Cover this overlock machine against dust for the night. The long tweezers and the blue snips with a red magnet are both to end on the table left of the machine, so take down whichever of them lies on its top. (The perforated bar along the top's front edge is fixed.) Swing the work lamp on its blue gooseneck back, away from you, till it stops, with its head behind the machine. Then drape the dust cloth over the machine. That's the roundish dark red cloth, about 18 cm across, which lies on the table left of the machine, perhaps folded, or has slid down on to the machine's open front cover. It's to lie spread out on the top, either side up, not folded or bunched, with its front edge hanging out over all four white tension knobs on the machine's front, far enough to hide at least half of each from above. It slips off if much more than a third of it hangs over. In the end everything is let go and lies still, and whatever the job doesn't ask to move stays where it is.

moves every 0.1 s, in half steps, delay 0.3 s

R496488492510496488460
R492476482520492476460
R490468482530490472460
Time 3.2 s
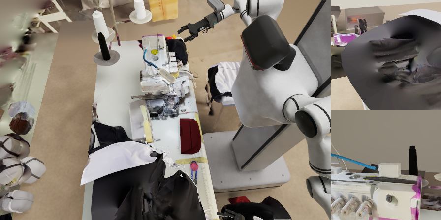C559 R521687471412526459459502591064e610669456 L540687259421557521525498597065e619668283

R492470484530492472467
R492468484530490472479
R492470484530490472494
R490468482530488472500
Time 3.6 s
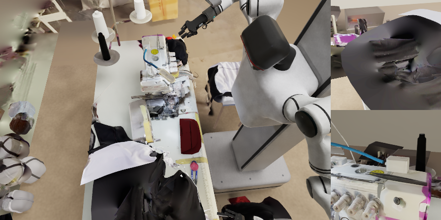C559 R519681466423551461453497588003e610663463 L540687259421557521525498597065e619668283

R490468478530488472500
R490468472530488472500
R492470468530488472500
R492472456530486472500
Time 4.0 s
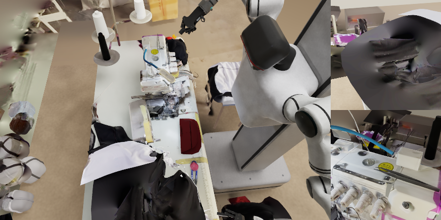C559 R518675461438572468447492585000e603651477 L540687259421557521525498597065e619668283

R494472444530486472500
R496478436524488478500
R496482436518490484500
R498488432514490486500
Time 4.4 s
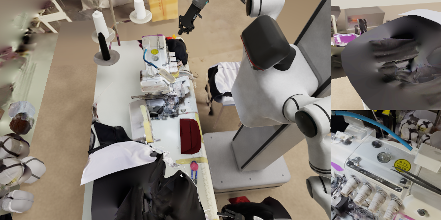C559 R517671452456587477441491580000e589635487 L540687259421557521525498597065e619668283

R496488456510492494500
R496490456508494496500
R500498440508498490500
R497492426508494490500
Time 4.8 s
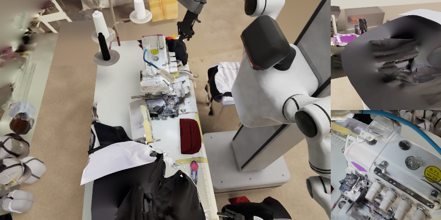C559 R517669440466592483436490576000e571618489 L540687259421557521525498597065e619668283

R494490450506494496500
R494490450506494496500
R500496438506496490500
R499492422506492490500
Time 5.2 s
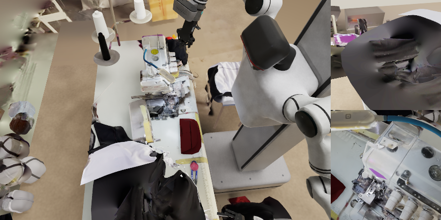C559 R517669428473595487434492575000e557609483 L540687259421557521525498597065e619668283

R500494442504494494500
R500496442504494494500
R502500434506496488500
R503498418504492488500
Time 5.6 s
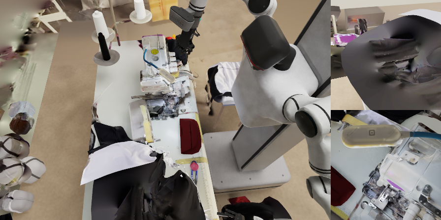C559 R517668416481598492433493574000e541604471 L540687259421557521525498597065e619668283

R502498444502494492500
R488500450502492496500
R474502444504492496500
R474500438504490496500
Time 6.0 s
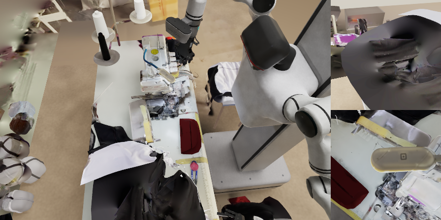C559 R518668405487599494431495572000e532603459 L540687259421557521525498597065e619668283

R466500446502488502500
R454502450500486506500
R460502462500490504500
R456502464500486508500
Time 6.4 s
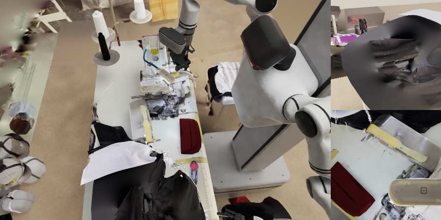C559 R511668395488599496426494567000e527604448 L540687259421557521525498597065e619668283

R444502464500480512500
R454500468498484512500
R452500472498482512500
R438500472498478514500
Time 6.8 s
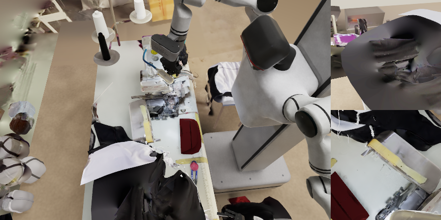C559 R501668388482598495420489558000e525605441 L540687259421557521525498597065e619668283

R446500476498484512500
R448500482500484514500
R444500484500480514500
R446502486500484512500
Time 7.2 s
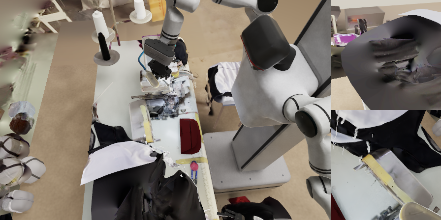C559 R490668384475596492414482548000e524606439 L540687259421557521525498597065e619668283

R470502490498492508500
R478502494500492506500
R474500496500490506500
R470500496500494508500
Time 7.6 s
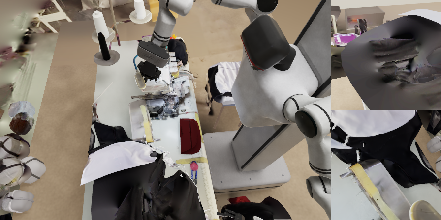C559 R480668382468594489411474537000e524607438 L540687259421557521525498597065e619668283

R476502496500494506500
R482502496500494504500
R486502496500496504500
R486502496500496504500
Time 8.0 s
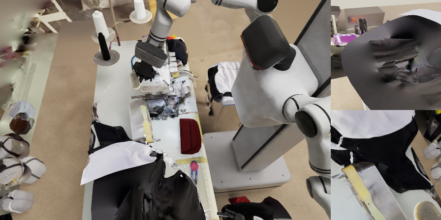C559 R475668382464593488410470532000e524608438 L540687259421557521525498597065e619668283

R486502496500496504500
R486502496498496504500
R490500496
R494500496
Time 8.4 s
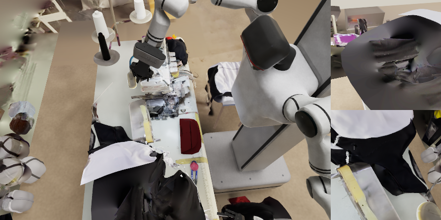C559 R473668382462592488410467530000e524608439 L540687259421557521525498597065e619668283

R496500496
R498500496
R498500496
R498500496
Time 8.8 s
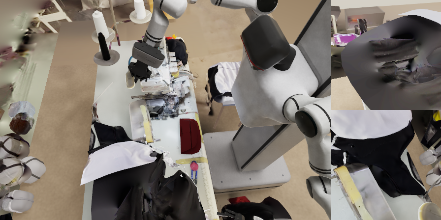C559 R471668382462591487410467529000e524609439 L540687259421557521525498597065e619668283

R500500496
hold
hold
R496500500
R490500502
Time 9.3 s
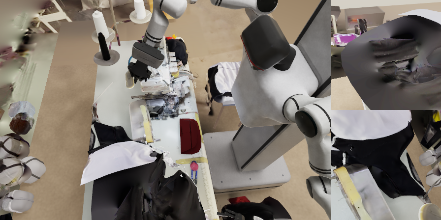C559 R471668382462591486410467529000e524609439 L540687259421557521525498597065e619668283

R488500502
R488498502
R488498502
R488498502
R488498502
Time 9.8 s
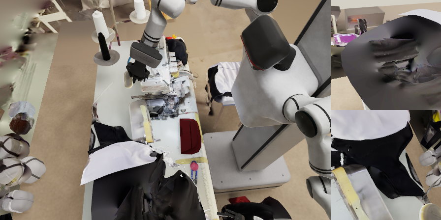C559 R469668382462591486410467529000e524609438 L540687259421557521525498597065e619668283

R488500502
R490500502
R490500502
R488500502
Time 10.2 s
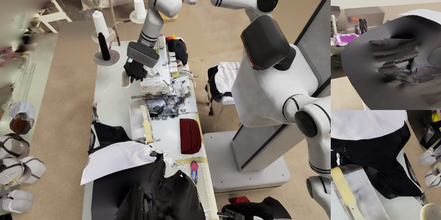C559 R467668383462591486410467529000e524609437 L540687259421557521525498597065e619668283

R500500500
R500500500500500500500
hold
hold
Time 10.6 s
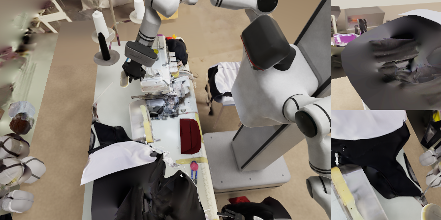C559 R466668383462592486410467529000e523609437 L540687259421557521525498597065e619668283

hold
hold
R524480510498494496500
R548458518496486492500
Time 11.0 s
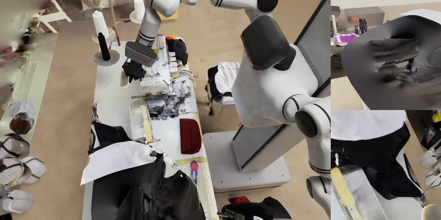C559 R467668382463592485409468528000e524608439 L540687259421557521525498597065e619668283

R548458544496486492530
R540472562496490492530
R537480572498490490524
R522486546498494494506
R516496550500498496500
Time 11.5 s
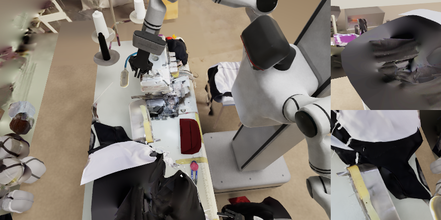C559 R477661390471593478405475518027e526607446 L540687259421557521525498597065e619668283

R520500564500494494500
R521502582500494492500
R514502556
R514502556500498496500
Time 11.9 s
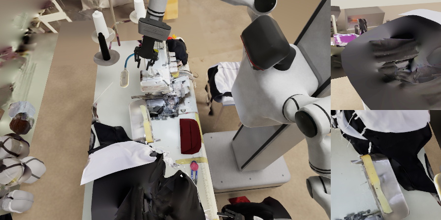C559 R480660398475594476403478514030e529607454 L540687259421557521525498597065e619668283

R520500564498494494500
R523504582500496492500
R516502556
R516500556500498494500
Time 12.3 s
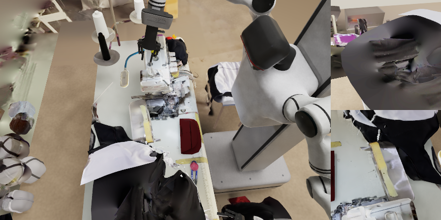C559 R483661409480594473402482509030e533609462 L540687259421557521525498597065e619668283

R520500564498492494500
R523502580500494492500
R518500554500498494500
R516500552500498494500
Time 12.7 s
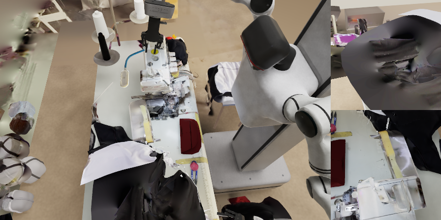C559 R487662421485595472401486505030e537609468 L540687259421557521525498597065e619668283

R520500564498494494500
R525502578500496492500
R518500552
R514508546500498496500
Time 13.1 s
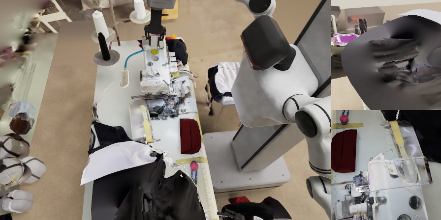C559 R490662433490595470401490500030e541609472 L540687259421557521525498597065e619668283

R514516552498494496500
R516520556500496494500
R512512540e510488506
R506516520e508490506
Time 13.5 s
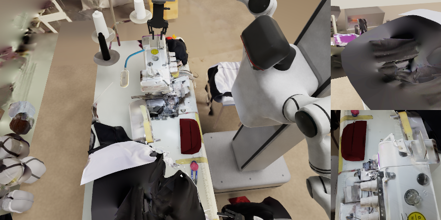C559 R493665444495595469400493495030e544609475 L540687259421557521525498597065e619668283

R498518508
R498520504
R500518502
R502516500
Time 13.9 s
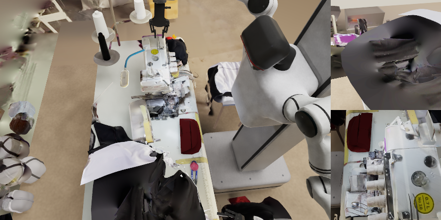C559 R494669448496595469400494495030e545610476 L540687259421557521525498597065e619668283

R502514500
R502514500500498498500
R502516500
R500514500
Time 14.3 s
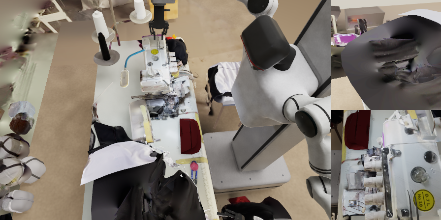C559 R493672448496595470400494495030e546611477 L540687259421557521525498597065e619668283

R502508500
R502504500
hold
hold
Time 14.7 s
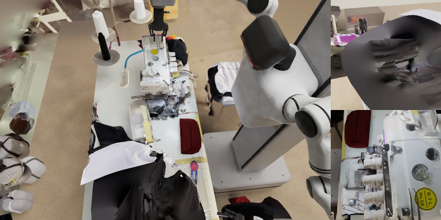C559 R493674449496595470400494495030e545612477 L540687259421557521525498597065e619668283

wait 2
R502506498
R502510498
R502512498
R502514500
R502514500
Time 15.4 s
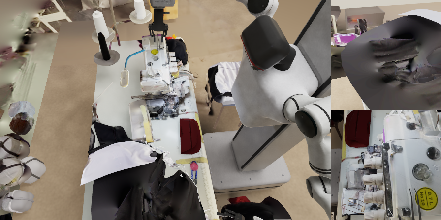C559 R493675448496595470400495495030e545613477 L540687259421557521525498597065e619668283

R502514500500500498500
R502514500
R500500500
hold
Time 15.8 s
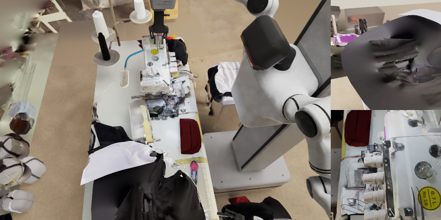C559 R493677448497595469400495495030e546614477 L540687259421557521525498597065e619668283

R500498500
hold
R502500500500500500471
R502500502500500500471
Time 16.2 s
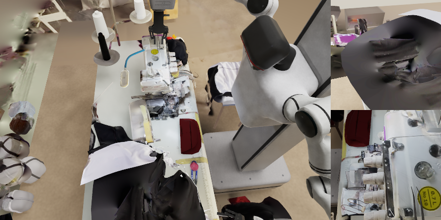C559 R493677448497595469400495495030e545614477 L540687259421557521525498597065e619668283

R502500500500500500482
R500498500500500502492
R500498500500500502492
R500498502500500500492
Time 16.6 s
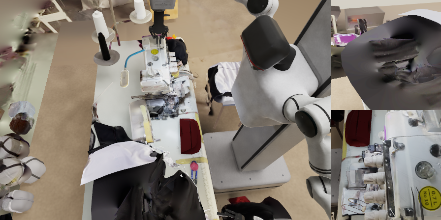C559 R493677448497595469400495495009e545614477 L540687259421557521525498597065e619668283

R500498504
hold
hold
hold
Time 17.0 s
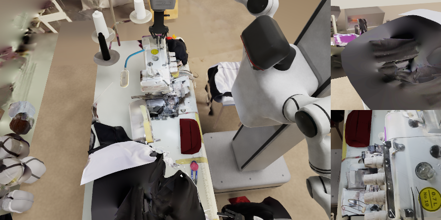C559 R493677448497595469400495494009e546614477 L540687259421557521525498597065e619668283

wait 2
R506470500
R510440500
R514432464
R522442432
R523462420
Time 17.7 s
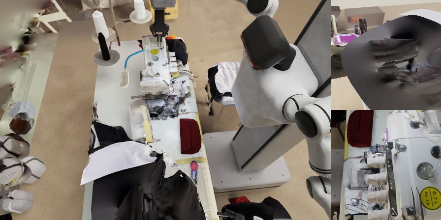C559 R495670447497595469400496495009e546611477 L540687259421557521525498597065e619668283

R517478428
R515486428
R510492450
R510494448
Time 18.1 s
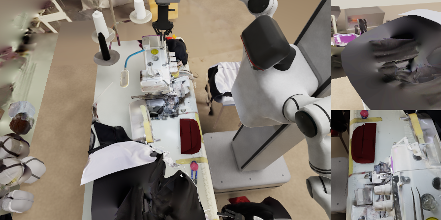C559 R499663433497595470400495496009e545608476 L540687259421557521525498597065e619668283

R514492436
R519488420
R512494450
R510496448
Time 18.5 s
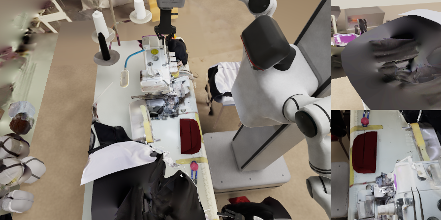C559 R501661424496595470400495496009e543607474 L540687259421557521525498597065e619668283

R512498434
R515494418
R510496446
R510500446
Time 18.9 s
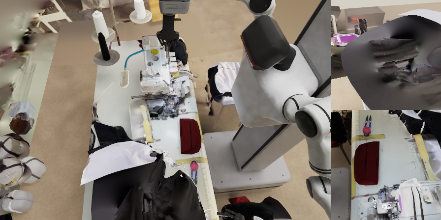C559 R504659411496595470400495496009e539606469 L540687259421557521525498597065e619668283

R512506434
R513506418
R508504446
R508506446
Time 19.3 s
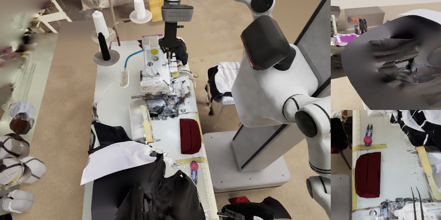C559 R506659402496595470400495496009e535606465 L540687259421557521525498597065e619668283

R506512434
R509514418
R508510446
R508514448
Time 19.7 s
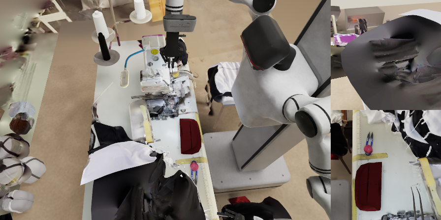C559 R507661389496595470400495496009e530606457 L540687259421557521525498597065e619668283

R506522438
R509526422
R508518448
R508524452
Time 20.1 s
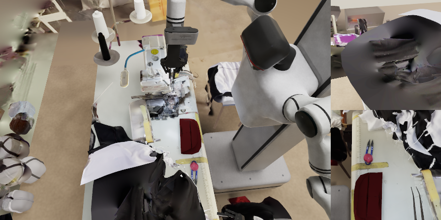C559 R507663380496595470400495496009e527607450 L540687259421557521525498597065e619668283

R506536444
R510544430
R510528454
R512532460
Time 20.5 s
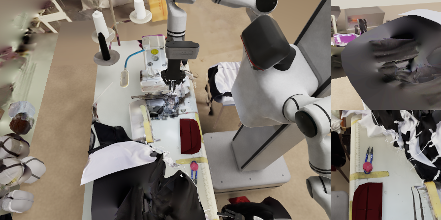C559 R508669369496595470400494496009e524609442 L540687259421557521525498597065e619668283

R508546454
R512558444
R510536460e496532468
R512538464e498534470
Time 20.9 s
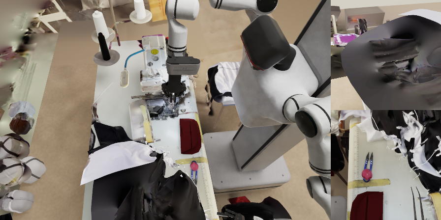C559 R508676361496595470400494495009e523613435 L540687259421557521525498597065e619668283

R512554460
R514568456
R512542470
R512542470500496498492
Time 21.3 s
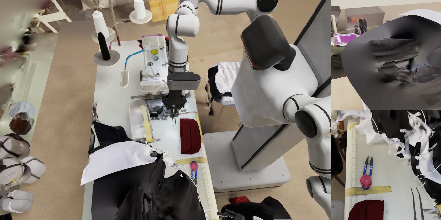C559 R509685354496595470400494495009e522619429 L540687259421557521525498597065e619668283

R510554460
R514566454
R514540468
R510542470
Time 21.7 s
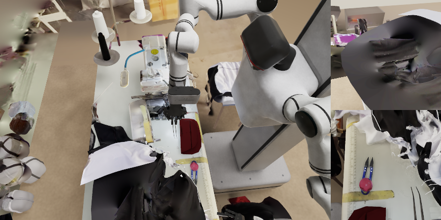C559 R509695348496595470400494495009e523624424 L540687259421557521525498597065e619668283

R506556462
R510568458
R512542470
R508542472
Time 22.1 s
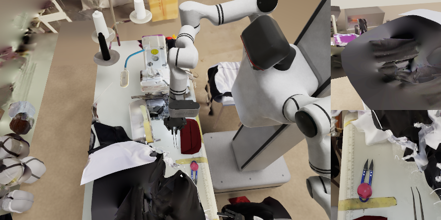C559 R509705342496595470400494494009e524629418 L540687259421557521525498597065e619668283

R498556468
R502570464
R508544474
R508546476
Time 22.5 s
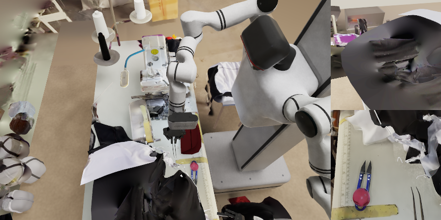C559 R508715336496595470400494494009e527634412 L540687259421557521525498597065e619668283

R498554474
R504558476
R512532480
R514528486
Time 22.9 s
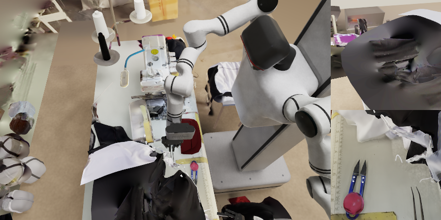C559 R506725332496595470400494494009e530638406 L540687259421557521525498597065e619668283

R510530486
R512532490
R514522488
R514520490
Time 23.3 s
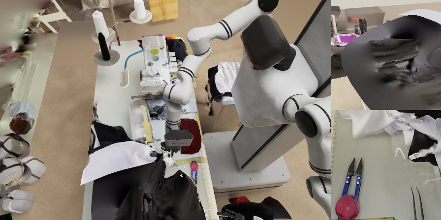C559 R506732330496595470400494494009e534641400 L540687259421557521525498597065e619668283

R512518490
R512516492
R512516492
R512516494
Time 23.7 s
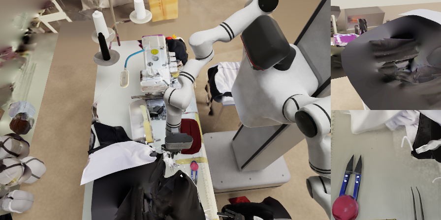C559 R507735330497595470400494494009e536642398 L540687259421557521525498597065e619668283

R512516494e504498492
R512512494e502494494
R508504492
R504500494
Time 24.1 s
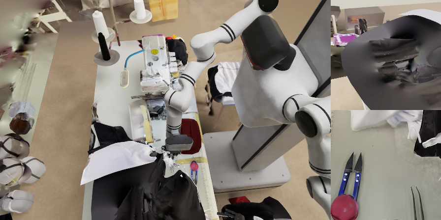C559 R508738330497595470400495494009e537643397 L540687259421557521525498597065e619668283

R502500496500498500518
R504500496500498500518
R508502496500500500514
R508504498
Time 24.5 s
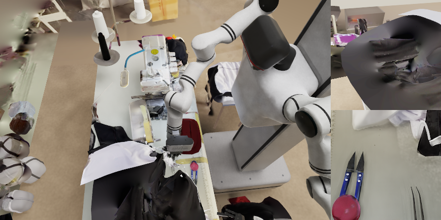C559 R507738329497595469400495494017e537642396 L540687259421557521525498597065e619668283

hold
hold
hold
hold
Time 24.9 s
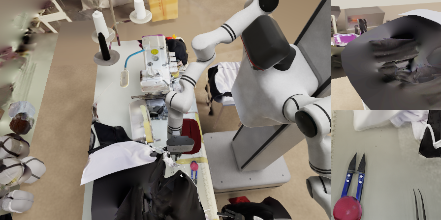C559 R508739329497595470400495493025e537642396 L540687259421557521525498597065e619668283

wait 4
R500470508500496500500
R502440516500494500500
R490438526504482506520
R490456528508470508520
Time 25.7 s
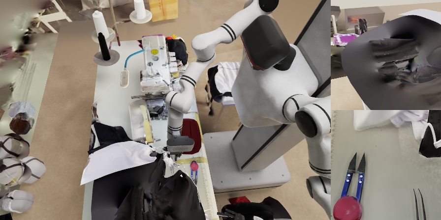C559 R511735329499595469401496491025e535641398 L540687259421557521525498597065e619668283

R500468520510466508513
R504472516508466506500
R506478514508464506500
R506480514508466506500
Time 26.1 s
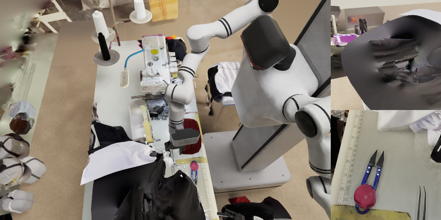C559 R512728332500596473404493472044e532637402 L540687259421557521525498597065e619668283

R506482512508466508500
R506482514508466508500
R506482514508466506500
R504482514506466506500
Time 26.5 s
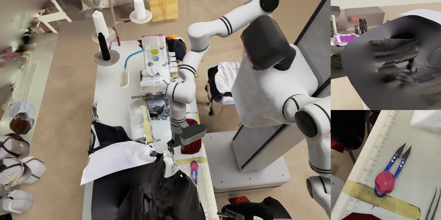C559 R515725335503598479416491447044e531634400 L540687259421557521525498597065e619668283

R504484512506466506500
R506486512506466506500
R506488510506466506500
R506490510506464506500e498478492
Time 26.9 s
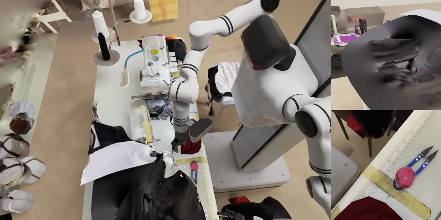C559 R517723337503599485433491426044e531631398 L540687259421557521525498597065e619668283

R506492510506464506500
R506490506504464506500
R506492508504466506500
R506492510504466506500
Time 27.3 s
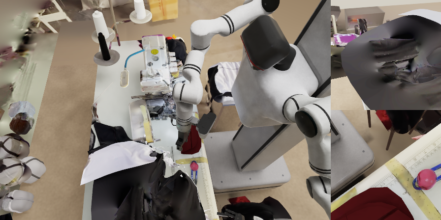C559 R520722339503599490456492411044e532629397 L540687259421557521525498597065e619668283

R504494510504464504500
R504496508504464504500
R508498506502466504500
R512500506502462504500
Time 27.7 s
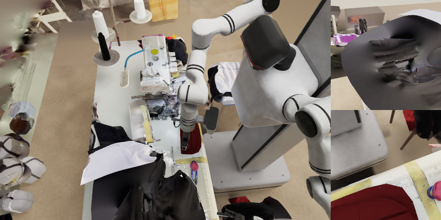C559 R523721341502600494485494401044e532628396 L540687259421557521525498597065e619668283

R510502506502464502500
R506502506502464502500
R512504506502464502500
R514506506502464502500
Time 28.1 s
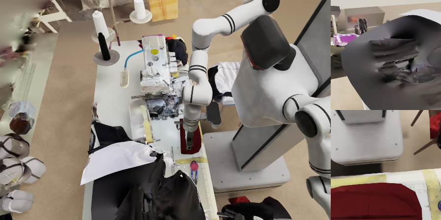C559 R525721342502600495513495401044e532627396 L540687259421557521525498597065e619668283

R514508504502462502500
R514508504502464502500
R516510504502464502500
R514512504502462502500
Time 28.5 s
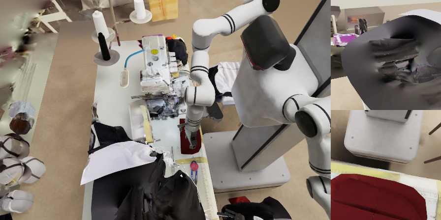C559 R528722343501600497536497407044e532628396 L540687259421557521525498597065e619668283

R514516504502462502500
R516518502502464502500e504498492
R512522502502478500500e506500492
R508520498500490500500
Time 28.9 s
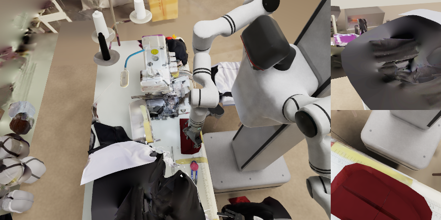C559 R531726344500600499563499422044e533629395 L540687259421557521525498597065e619668283

R504520500
R504516500500496500500
R504514500
R502514500
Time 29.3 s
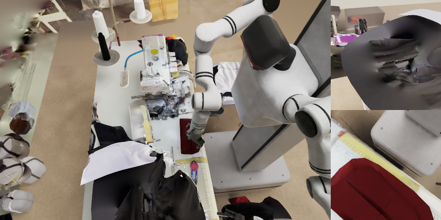C559 R533730344500600499569500428044e534630394 L540687259421557521525498597065e619668283

R502514502500498500500
R500512502
R500510500500498500500e502492492
R500506500e502490492
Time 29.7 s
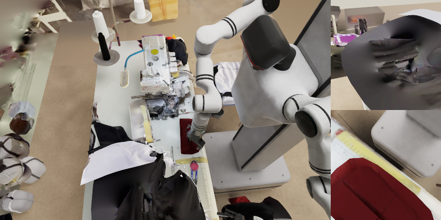C559 R533732344500600499570499429044e534631393 L540687259421557521525498597065e619668283

hold
R496496500
R496496500
R494496500
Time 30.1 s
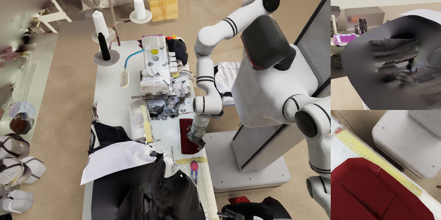C559 R534734344500600500571500430045e535631392 L540687259421557521525498597065e619668283

R494498500
R496498500
hold
hold
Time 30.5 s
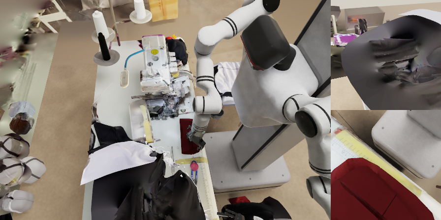C559 R534733344501600500571499429045e535630393 L540687259421557521525498597065e619668283

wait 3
R500506500
R498510500
R500510500
R508512500
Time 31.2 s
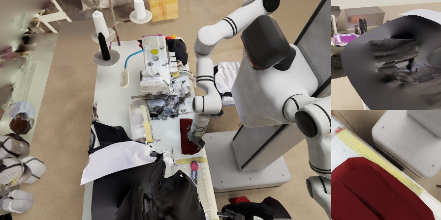C559 R533733344500600499571500429045e535630393 L540687259421557521525498597065e619668283

R508516500
R508514500
R500500500500500500500
R500500500
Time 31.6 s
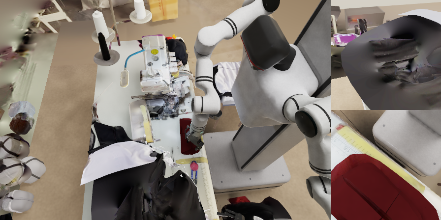C559 R532735344499600499570500429045e535631393 L540687259421557521525498597065e619668283

hold
hold
R502502500500500500491
R502502500500500500491
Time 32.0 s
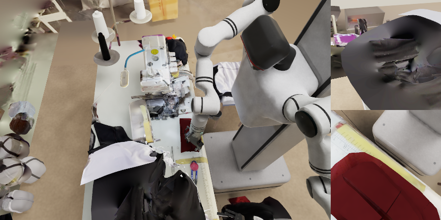C559 R532735344499600499570500429045e535631392 L540687259421557521525498597065e619668283

R504504500500500500485
R504504500500500498490
R504504500500500498485
R506504498500500500489
R506506498500500500484
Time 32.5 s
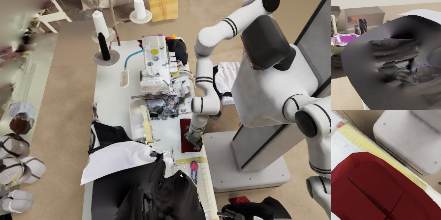C559 R531735344499600499570500429029e535631392 L540687259421557521525498597065e619668283

R504506500500498500489
R502504502500498500483
R500504502500500500484
R500502502500500500484e502492494
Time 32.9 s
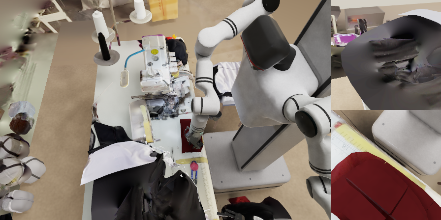C559 R532735343499600499570500429017e535632392 L540687259421557521525498597065e619668283

R500502502502500500484e502492494
hold
hold
hold
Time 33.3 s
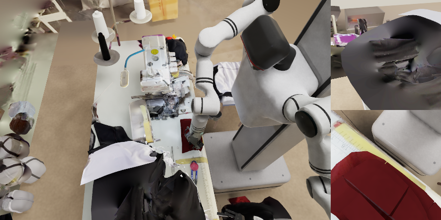C559 R532736343500600499570499429017e535631392 L540687259421557521525498597065e619668283

hold
R488476504
R478452508
R460430508
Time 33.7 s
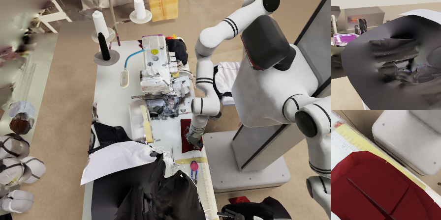C559 R532735344500600499571500429017e535629392 L540687259421557521525498597065e619668283

R454424510500506500490
R450418514500512500490
R448416516500516502490
R446414518500518502490
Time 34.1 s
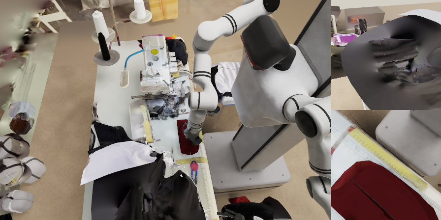C559 R528725345501600500570500429017e532624394 L540687259421557521525498597065e619668283

R446414518498518502490
R462446510498512502490
R482478502
R498492498
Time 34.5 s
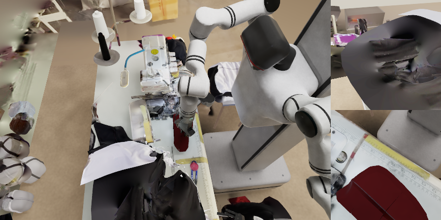C559 R518708349500600501561500421017e530616398 L540687259421557521525498597065e619668283

R496494498
R496494498
R496494498
R496494500
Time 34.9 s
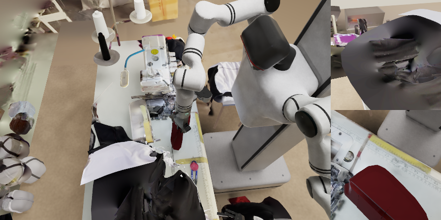C559 R517707350500600501560500420017e529614399 L540687259421557521525498597065e619668283

R498496500
hold
hold
hold
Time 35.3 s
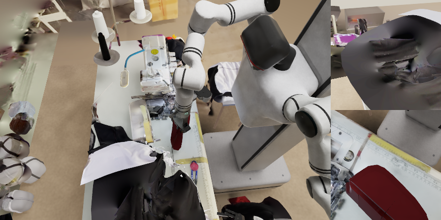C559 R516707350500600500560500420017e529614399 L540687259421557521525498597065e619668283

hold
R492470502500506500490
R486438504500512500490
R478420506500522502490
R478420508500528502490
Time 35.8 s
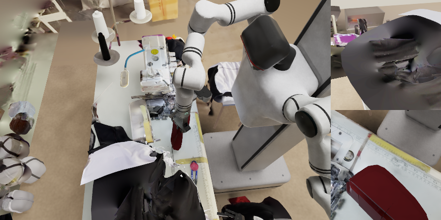C559 R517705350501600500559500419017e529612400 L540687259421557521525498597065e619668283

R480438506500532500490
R484458506500538500490
R490472506500538500490
R492476506500536502490
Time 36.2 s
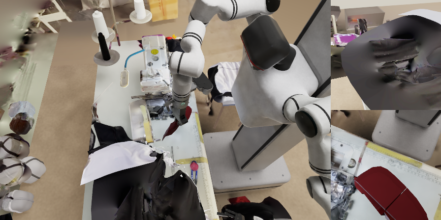C559 R513690351500600500542500409017e530605400 L540687259421557521525498597065e619668283

R492480506500538502490
R492482506500538500490
R492484506500538500490
R492484506500538500490e496502506
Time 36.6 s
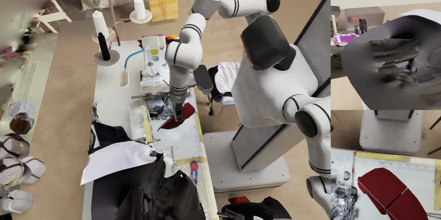C559 R511685352500600500515500401017e530602401 L540687259421557521525498597065e619668283

R494486506500536500490e496502506
R494492510500536500490
R496490508500538500490
R494486508500538500490
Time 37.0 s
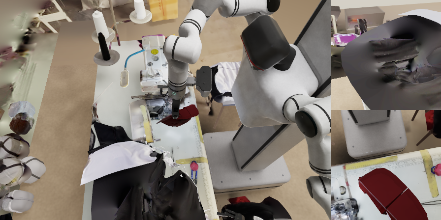C559 R510681353500600500483500401017e530601401 L540687259421557521525498597065e619668283

R496486508500536500490
R496486508500538500490
R498486508500538500490
R500486506500536500490
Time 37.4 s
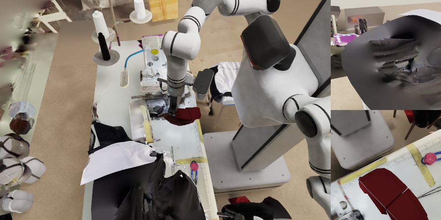C559 R509679354500600500459500409017e530600402 L540687259421557521525498597065e619668283

R500486506502536500490
R502486508502538500490
R502486508500538502490
R502486508500536502490
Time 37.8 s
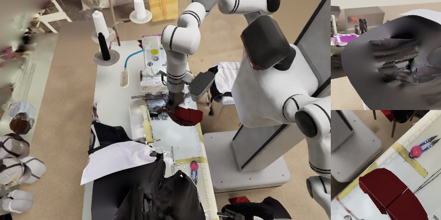C559 R510676356500600500432500426017e530597404 L540687259421557521525498597065e619668283

R500486506500536500490
R502486506500536500490
R504486508500538500490e496500510
R506486508500536500490e496500512
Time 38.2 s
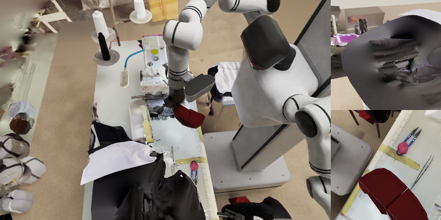C559 R510673357500600500417500445016e530596405 L540687259421557521525498597065e619668283

R504488510500536500490
R504486510500538500490
R506484508500538500490
R508484508500536500490
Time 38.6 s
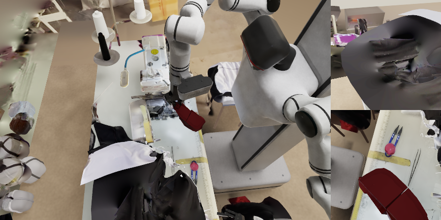C559 R512670358500600500404500470016e530594407 L540687259421557521525498597065e619668283

R508484508500536500490
R506486510500538500490
R506486508500536500490
R508484508500536500490
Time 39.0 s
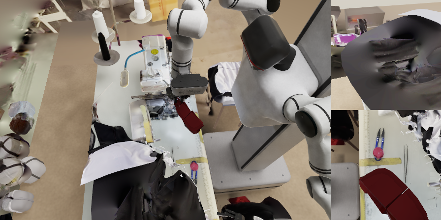C559 R513667360500600500400500499016e530592409 L540687259421557521525498597065e619668283

R508484508502538502490
R508486508502536502490
R508486508500536500490
R506484508500536500490e498498510
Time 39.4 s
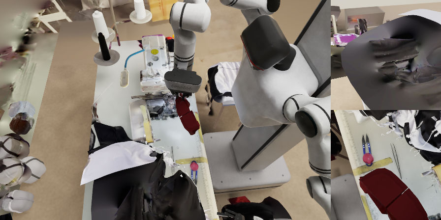C559 R515664361500600500404500527016e531590410 L540687259421557521525498597065e619668283

R506484508500536500490e498498510
R508488508500538500490
R504492506500522500490
R500498502
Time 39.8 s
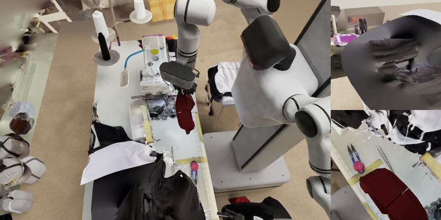C559 R517661363500600500415500552016e531588412 L540687259421557521525498597065e619668283

hold
hold
hold
hold
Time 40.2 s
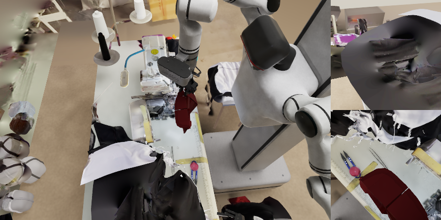C559 R517660363500600500420500560016e532586414 L540687259421557521525498597065e619668283

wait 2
R506476520
R512450538
R514430562
R513426574
R507444578
R501466574
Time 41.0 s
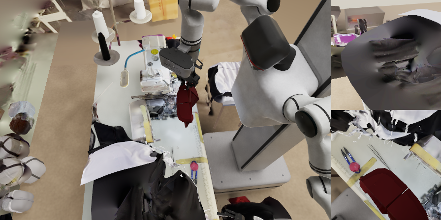C559 R520652370500600500420500560016e533583419 L540687259421557521525498597065e619668283

R502478570
R499484572
R497488574
R497492572
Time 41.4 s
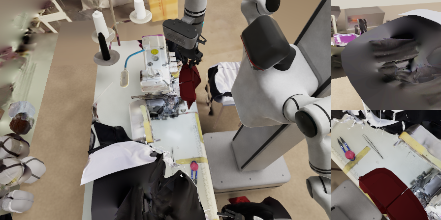C559 R521644385500600500420500560016e535579432 L540687259421557521525498597065e619668283

R496494570
R493494574
R492496568
R478504560502502502490
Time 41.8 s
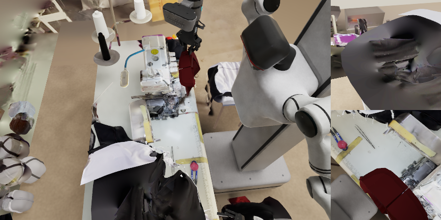C559 R521642401500600500420500560016e538578445 L540687259421557521525498597065e619668283

R462510558e518500532
R468510544502502502490e516496522
R458512532502504506490
R446520528502500506490
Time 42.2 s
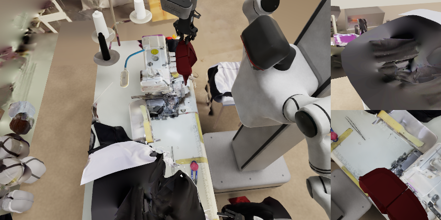C559 R516643413500600502420499559016e541579453 L540687259421557521525498597065e619668283

R462516520
R464522516502502502490
R450530520504500504490
R444538528504500504490
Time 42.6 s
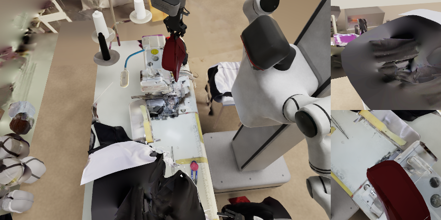C559 R507646418496600503420495560011e541580455 L540687259421557521525498597065e619668283

R448540524504500502490
R452544524504500502490
R454546520504500504490
R456546520
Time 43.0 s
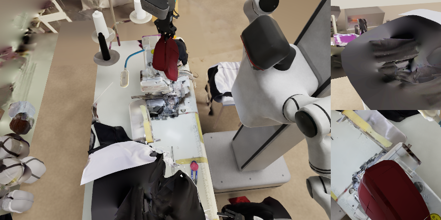C559 R497651423493600505421491560011e539583455 L540687259421557521525498597065e619668283

R456546518504500504490
R462546516
R470544512502498502490
R482530506
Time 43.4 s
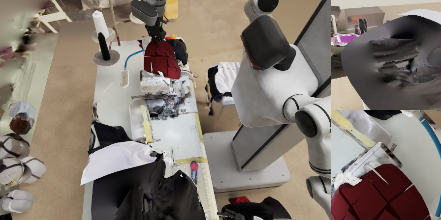C559 R487661428489599508421486560011e536588455 L540687259421557521525498597065e619668283

R488526504502500500490
R486526504
R488528504502500502490
R492518500
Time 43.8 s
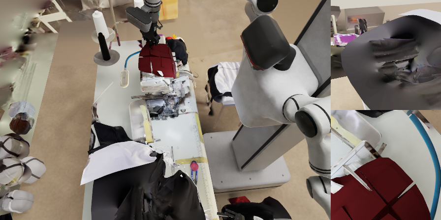C559 R483666430488599509421485560011e534591455 L540687259421557521525498597065e619668283

R496516500
R494516500
R494518500
R494516498
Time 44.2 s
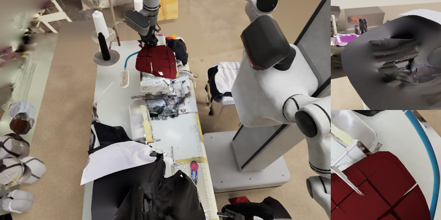C559 R481669431487599510422483560011e534592455 L540687259421557521525498597065e619668283

R494516500502498500490
R494518500
R496516498
R498514498
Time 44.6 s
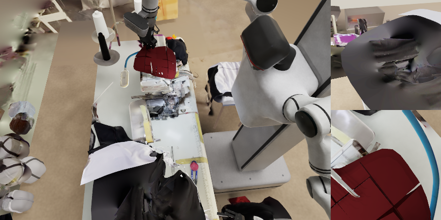C559 R480671432486598510422483560011e533593455 L540687259421557521525498597065e619668283

R500514498
R500514498
R500514498
R500512498
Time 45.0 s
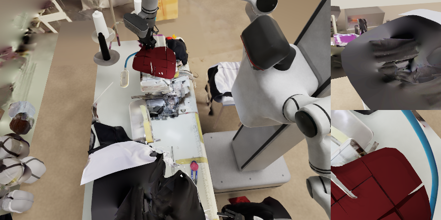C559 R479671432486598511422482559011e533593455 L540687259421557521525498597065e619668283

R500512498
R500514498
R500514496
R504502498500494500490
R508490498500486500490
R512492502500482498490
R512496508500484498490
R512500512500484500490
R510500510500484500490
R506500506500492500490
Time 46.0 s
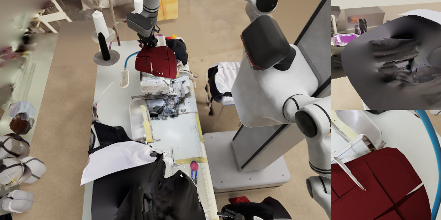C559 R481670432485598509414483548011e535593457 L540687259421557521525498597065e619668283

hold
hold
hold
hold
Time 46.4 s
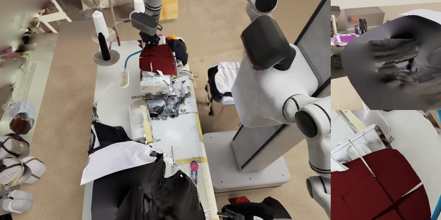C559 R482670433485598508412483544011e536592459 L540687259421557521525498597065e619668283

R498502500496500494490
R496506500494500490490
R500510498494500486490
R502512494494498486490
R502512494494498486490
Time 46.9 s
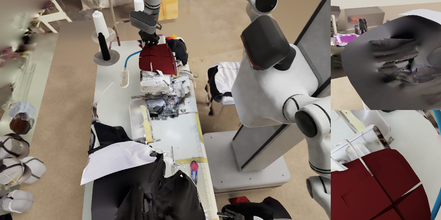C559 R482670434489599505411487544011e535594458 L540687259421557521525498597065e619668283

R500512494494498484490
R500512494494498484490
R500514494494498486490
R500500500500500500490
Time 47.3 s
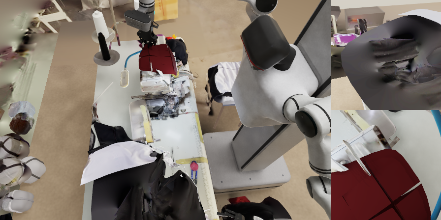C559 R481671434497600501410497544011e532596454 L540687259421557521525498597065e619668283

R500500500500500500490
hold
R500506500
R500504500
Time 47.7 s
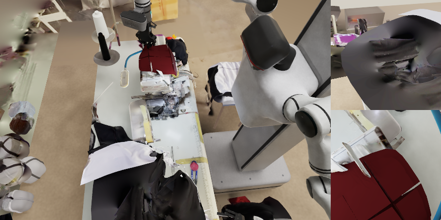C559 R481671434500600498410501543011e530598450 L540687259421557521525498597065e619668283

hold
R500504500
R502504500
R504502500
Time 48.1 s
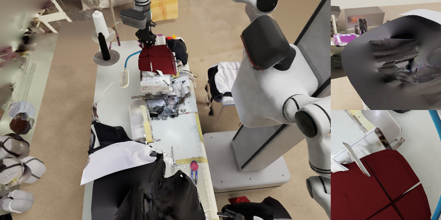C559 R481671434501600498410502544011e529598450 L540687259421557521525498597065e619668283

R506502500
R508500500
R506498502500500500514
R502496502
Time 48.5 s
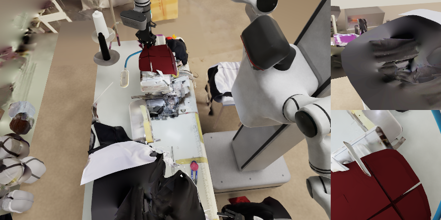C559 R481672434501600499410502543011e530598450 L540687259421557521525498597065e619668283

R500496502498502500507
R500494504
R500492504
R502490504
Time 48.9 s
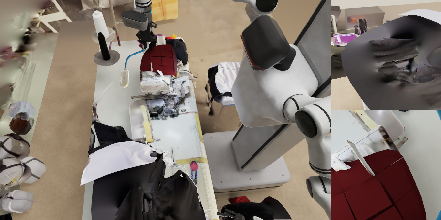C559 R482672433502600498410502543022e530598451 L540687259421557521525498597065e619668283

R500470502500500500506
R500450502500500500506
R500438502500500502505
R502438502
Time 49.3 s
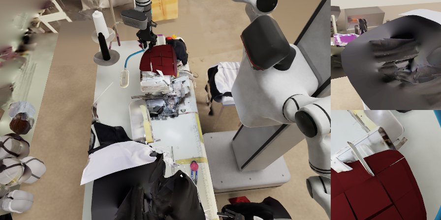C559 R482669434502600498410503543021e530596450 L540687259421557521525498597065e619668283

R510446528496502504500
R520458548494502508500
R520468554494502508500
R518474558492502510500
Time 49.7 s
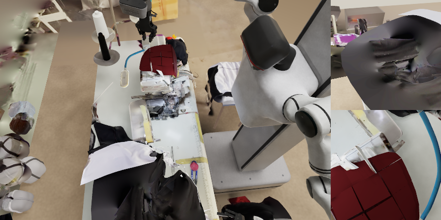C559 R483658436500600497409502542025e532592450 L540687259421557521525498597065e619668283

R522478560490502512500
R524480564492504510500
R514486542496502506500
R510488532496502506500
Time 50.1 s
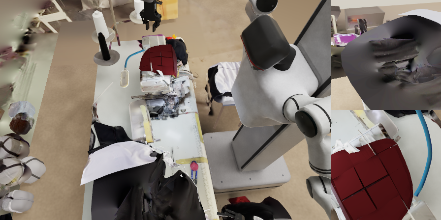C559 R487654447494600492410498543025e539589461 L540687259421557521525498597065e619668283

R510488528494500506500
R512488532496502506500
R510488524496502504500
R508490520496500504500
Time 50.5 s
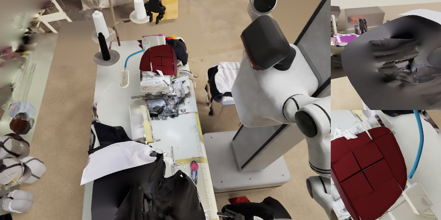C559 R490651456490599489410495543025e547587469 L540687259421557521525498597065e619668283

R506492516
R504494512
R504492510498500504500
R506492510
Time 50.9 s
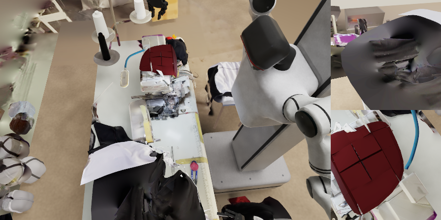C559 R491650459488598488410494543025e551587472 L540687259421557521525498597065e619668283

R506492512
R504494508498500502500
R502496504
hold
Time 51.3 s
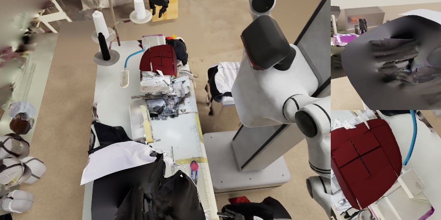C559 R492650461487598487410493543025e552586473 L540687259421557521525498597065e619668283

R498496498
R498496498
R498496498
R500496498
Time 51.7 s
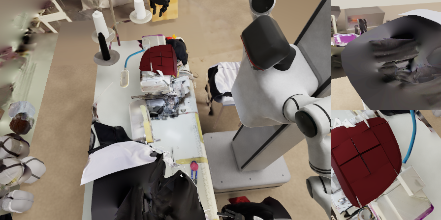C559 R492649462486598487410493544025e553586473 L540687259421557521525498597065e619668283

hold
hold
hold
hold
hold
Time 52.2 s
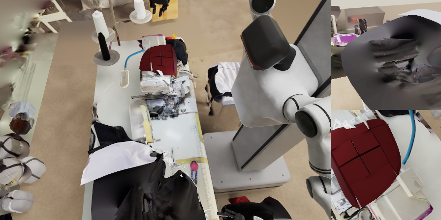C559 R492649462486598486410493544025e553586473 L540687259421557521525498597065e619668283

hold
hold
hold
hold
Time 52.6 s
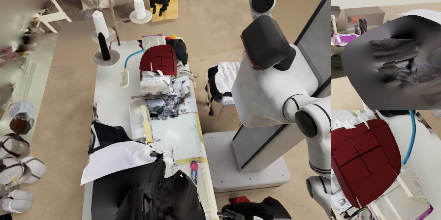C559 R492649462486598486410493543025e553586473 L540687259421557521525498597065e619668283

hold
hold
hold
hold
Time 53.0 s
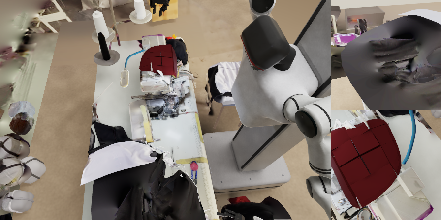C559 R492649462486598486410493543025e553586473 L540687259421557521525498597065e619668283

hold
hold
hold
hold
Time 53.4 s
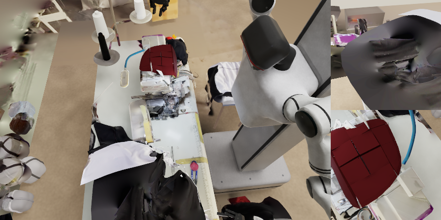C559 R492649462486598486410493543025e553586473 L540687259421557521525498597065e619668283

hold
hold
hold
hold
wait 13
done
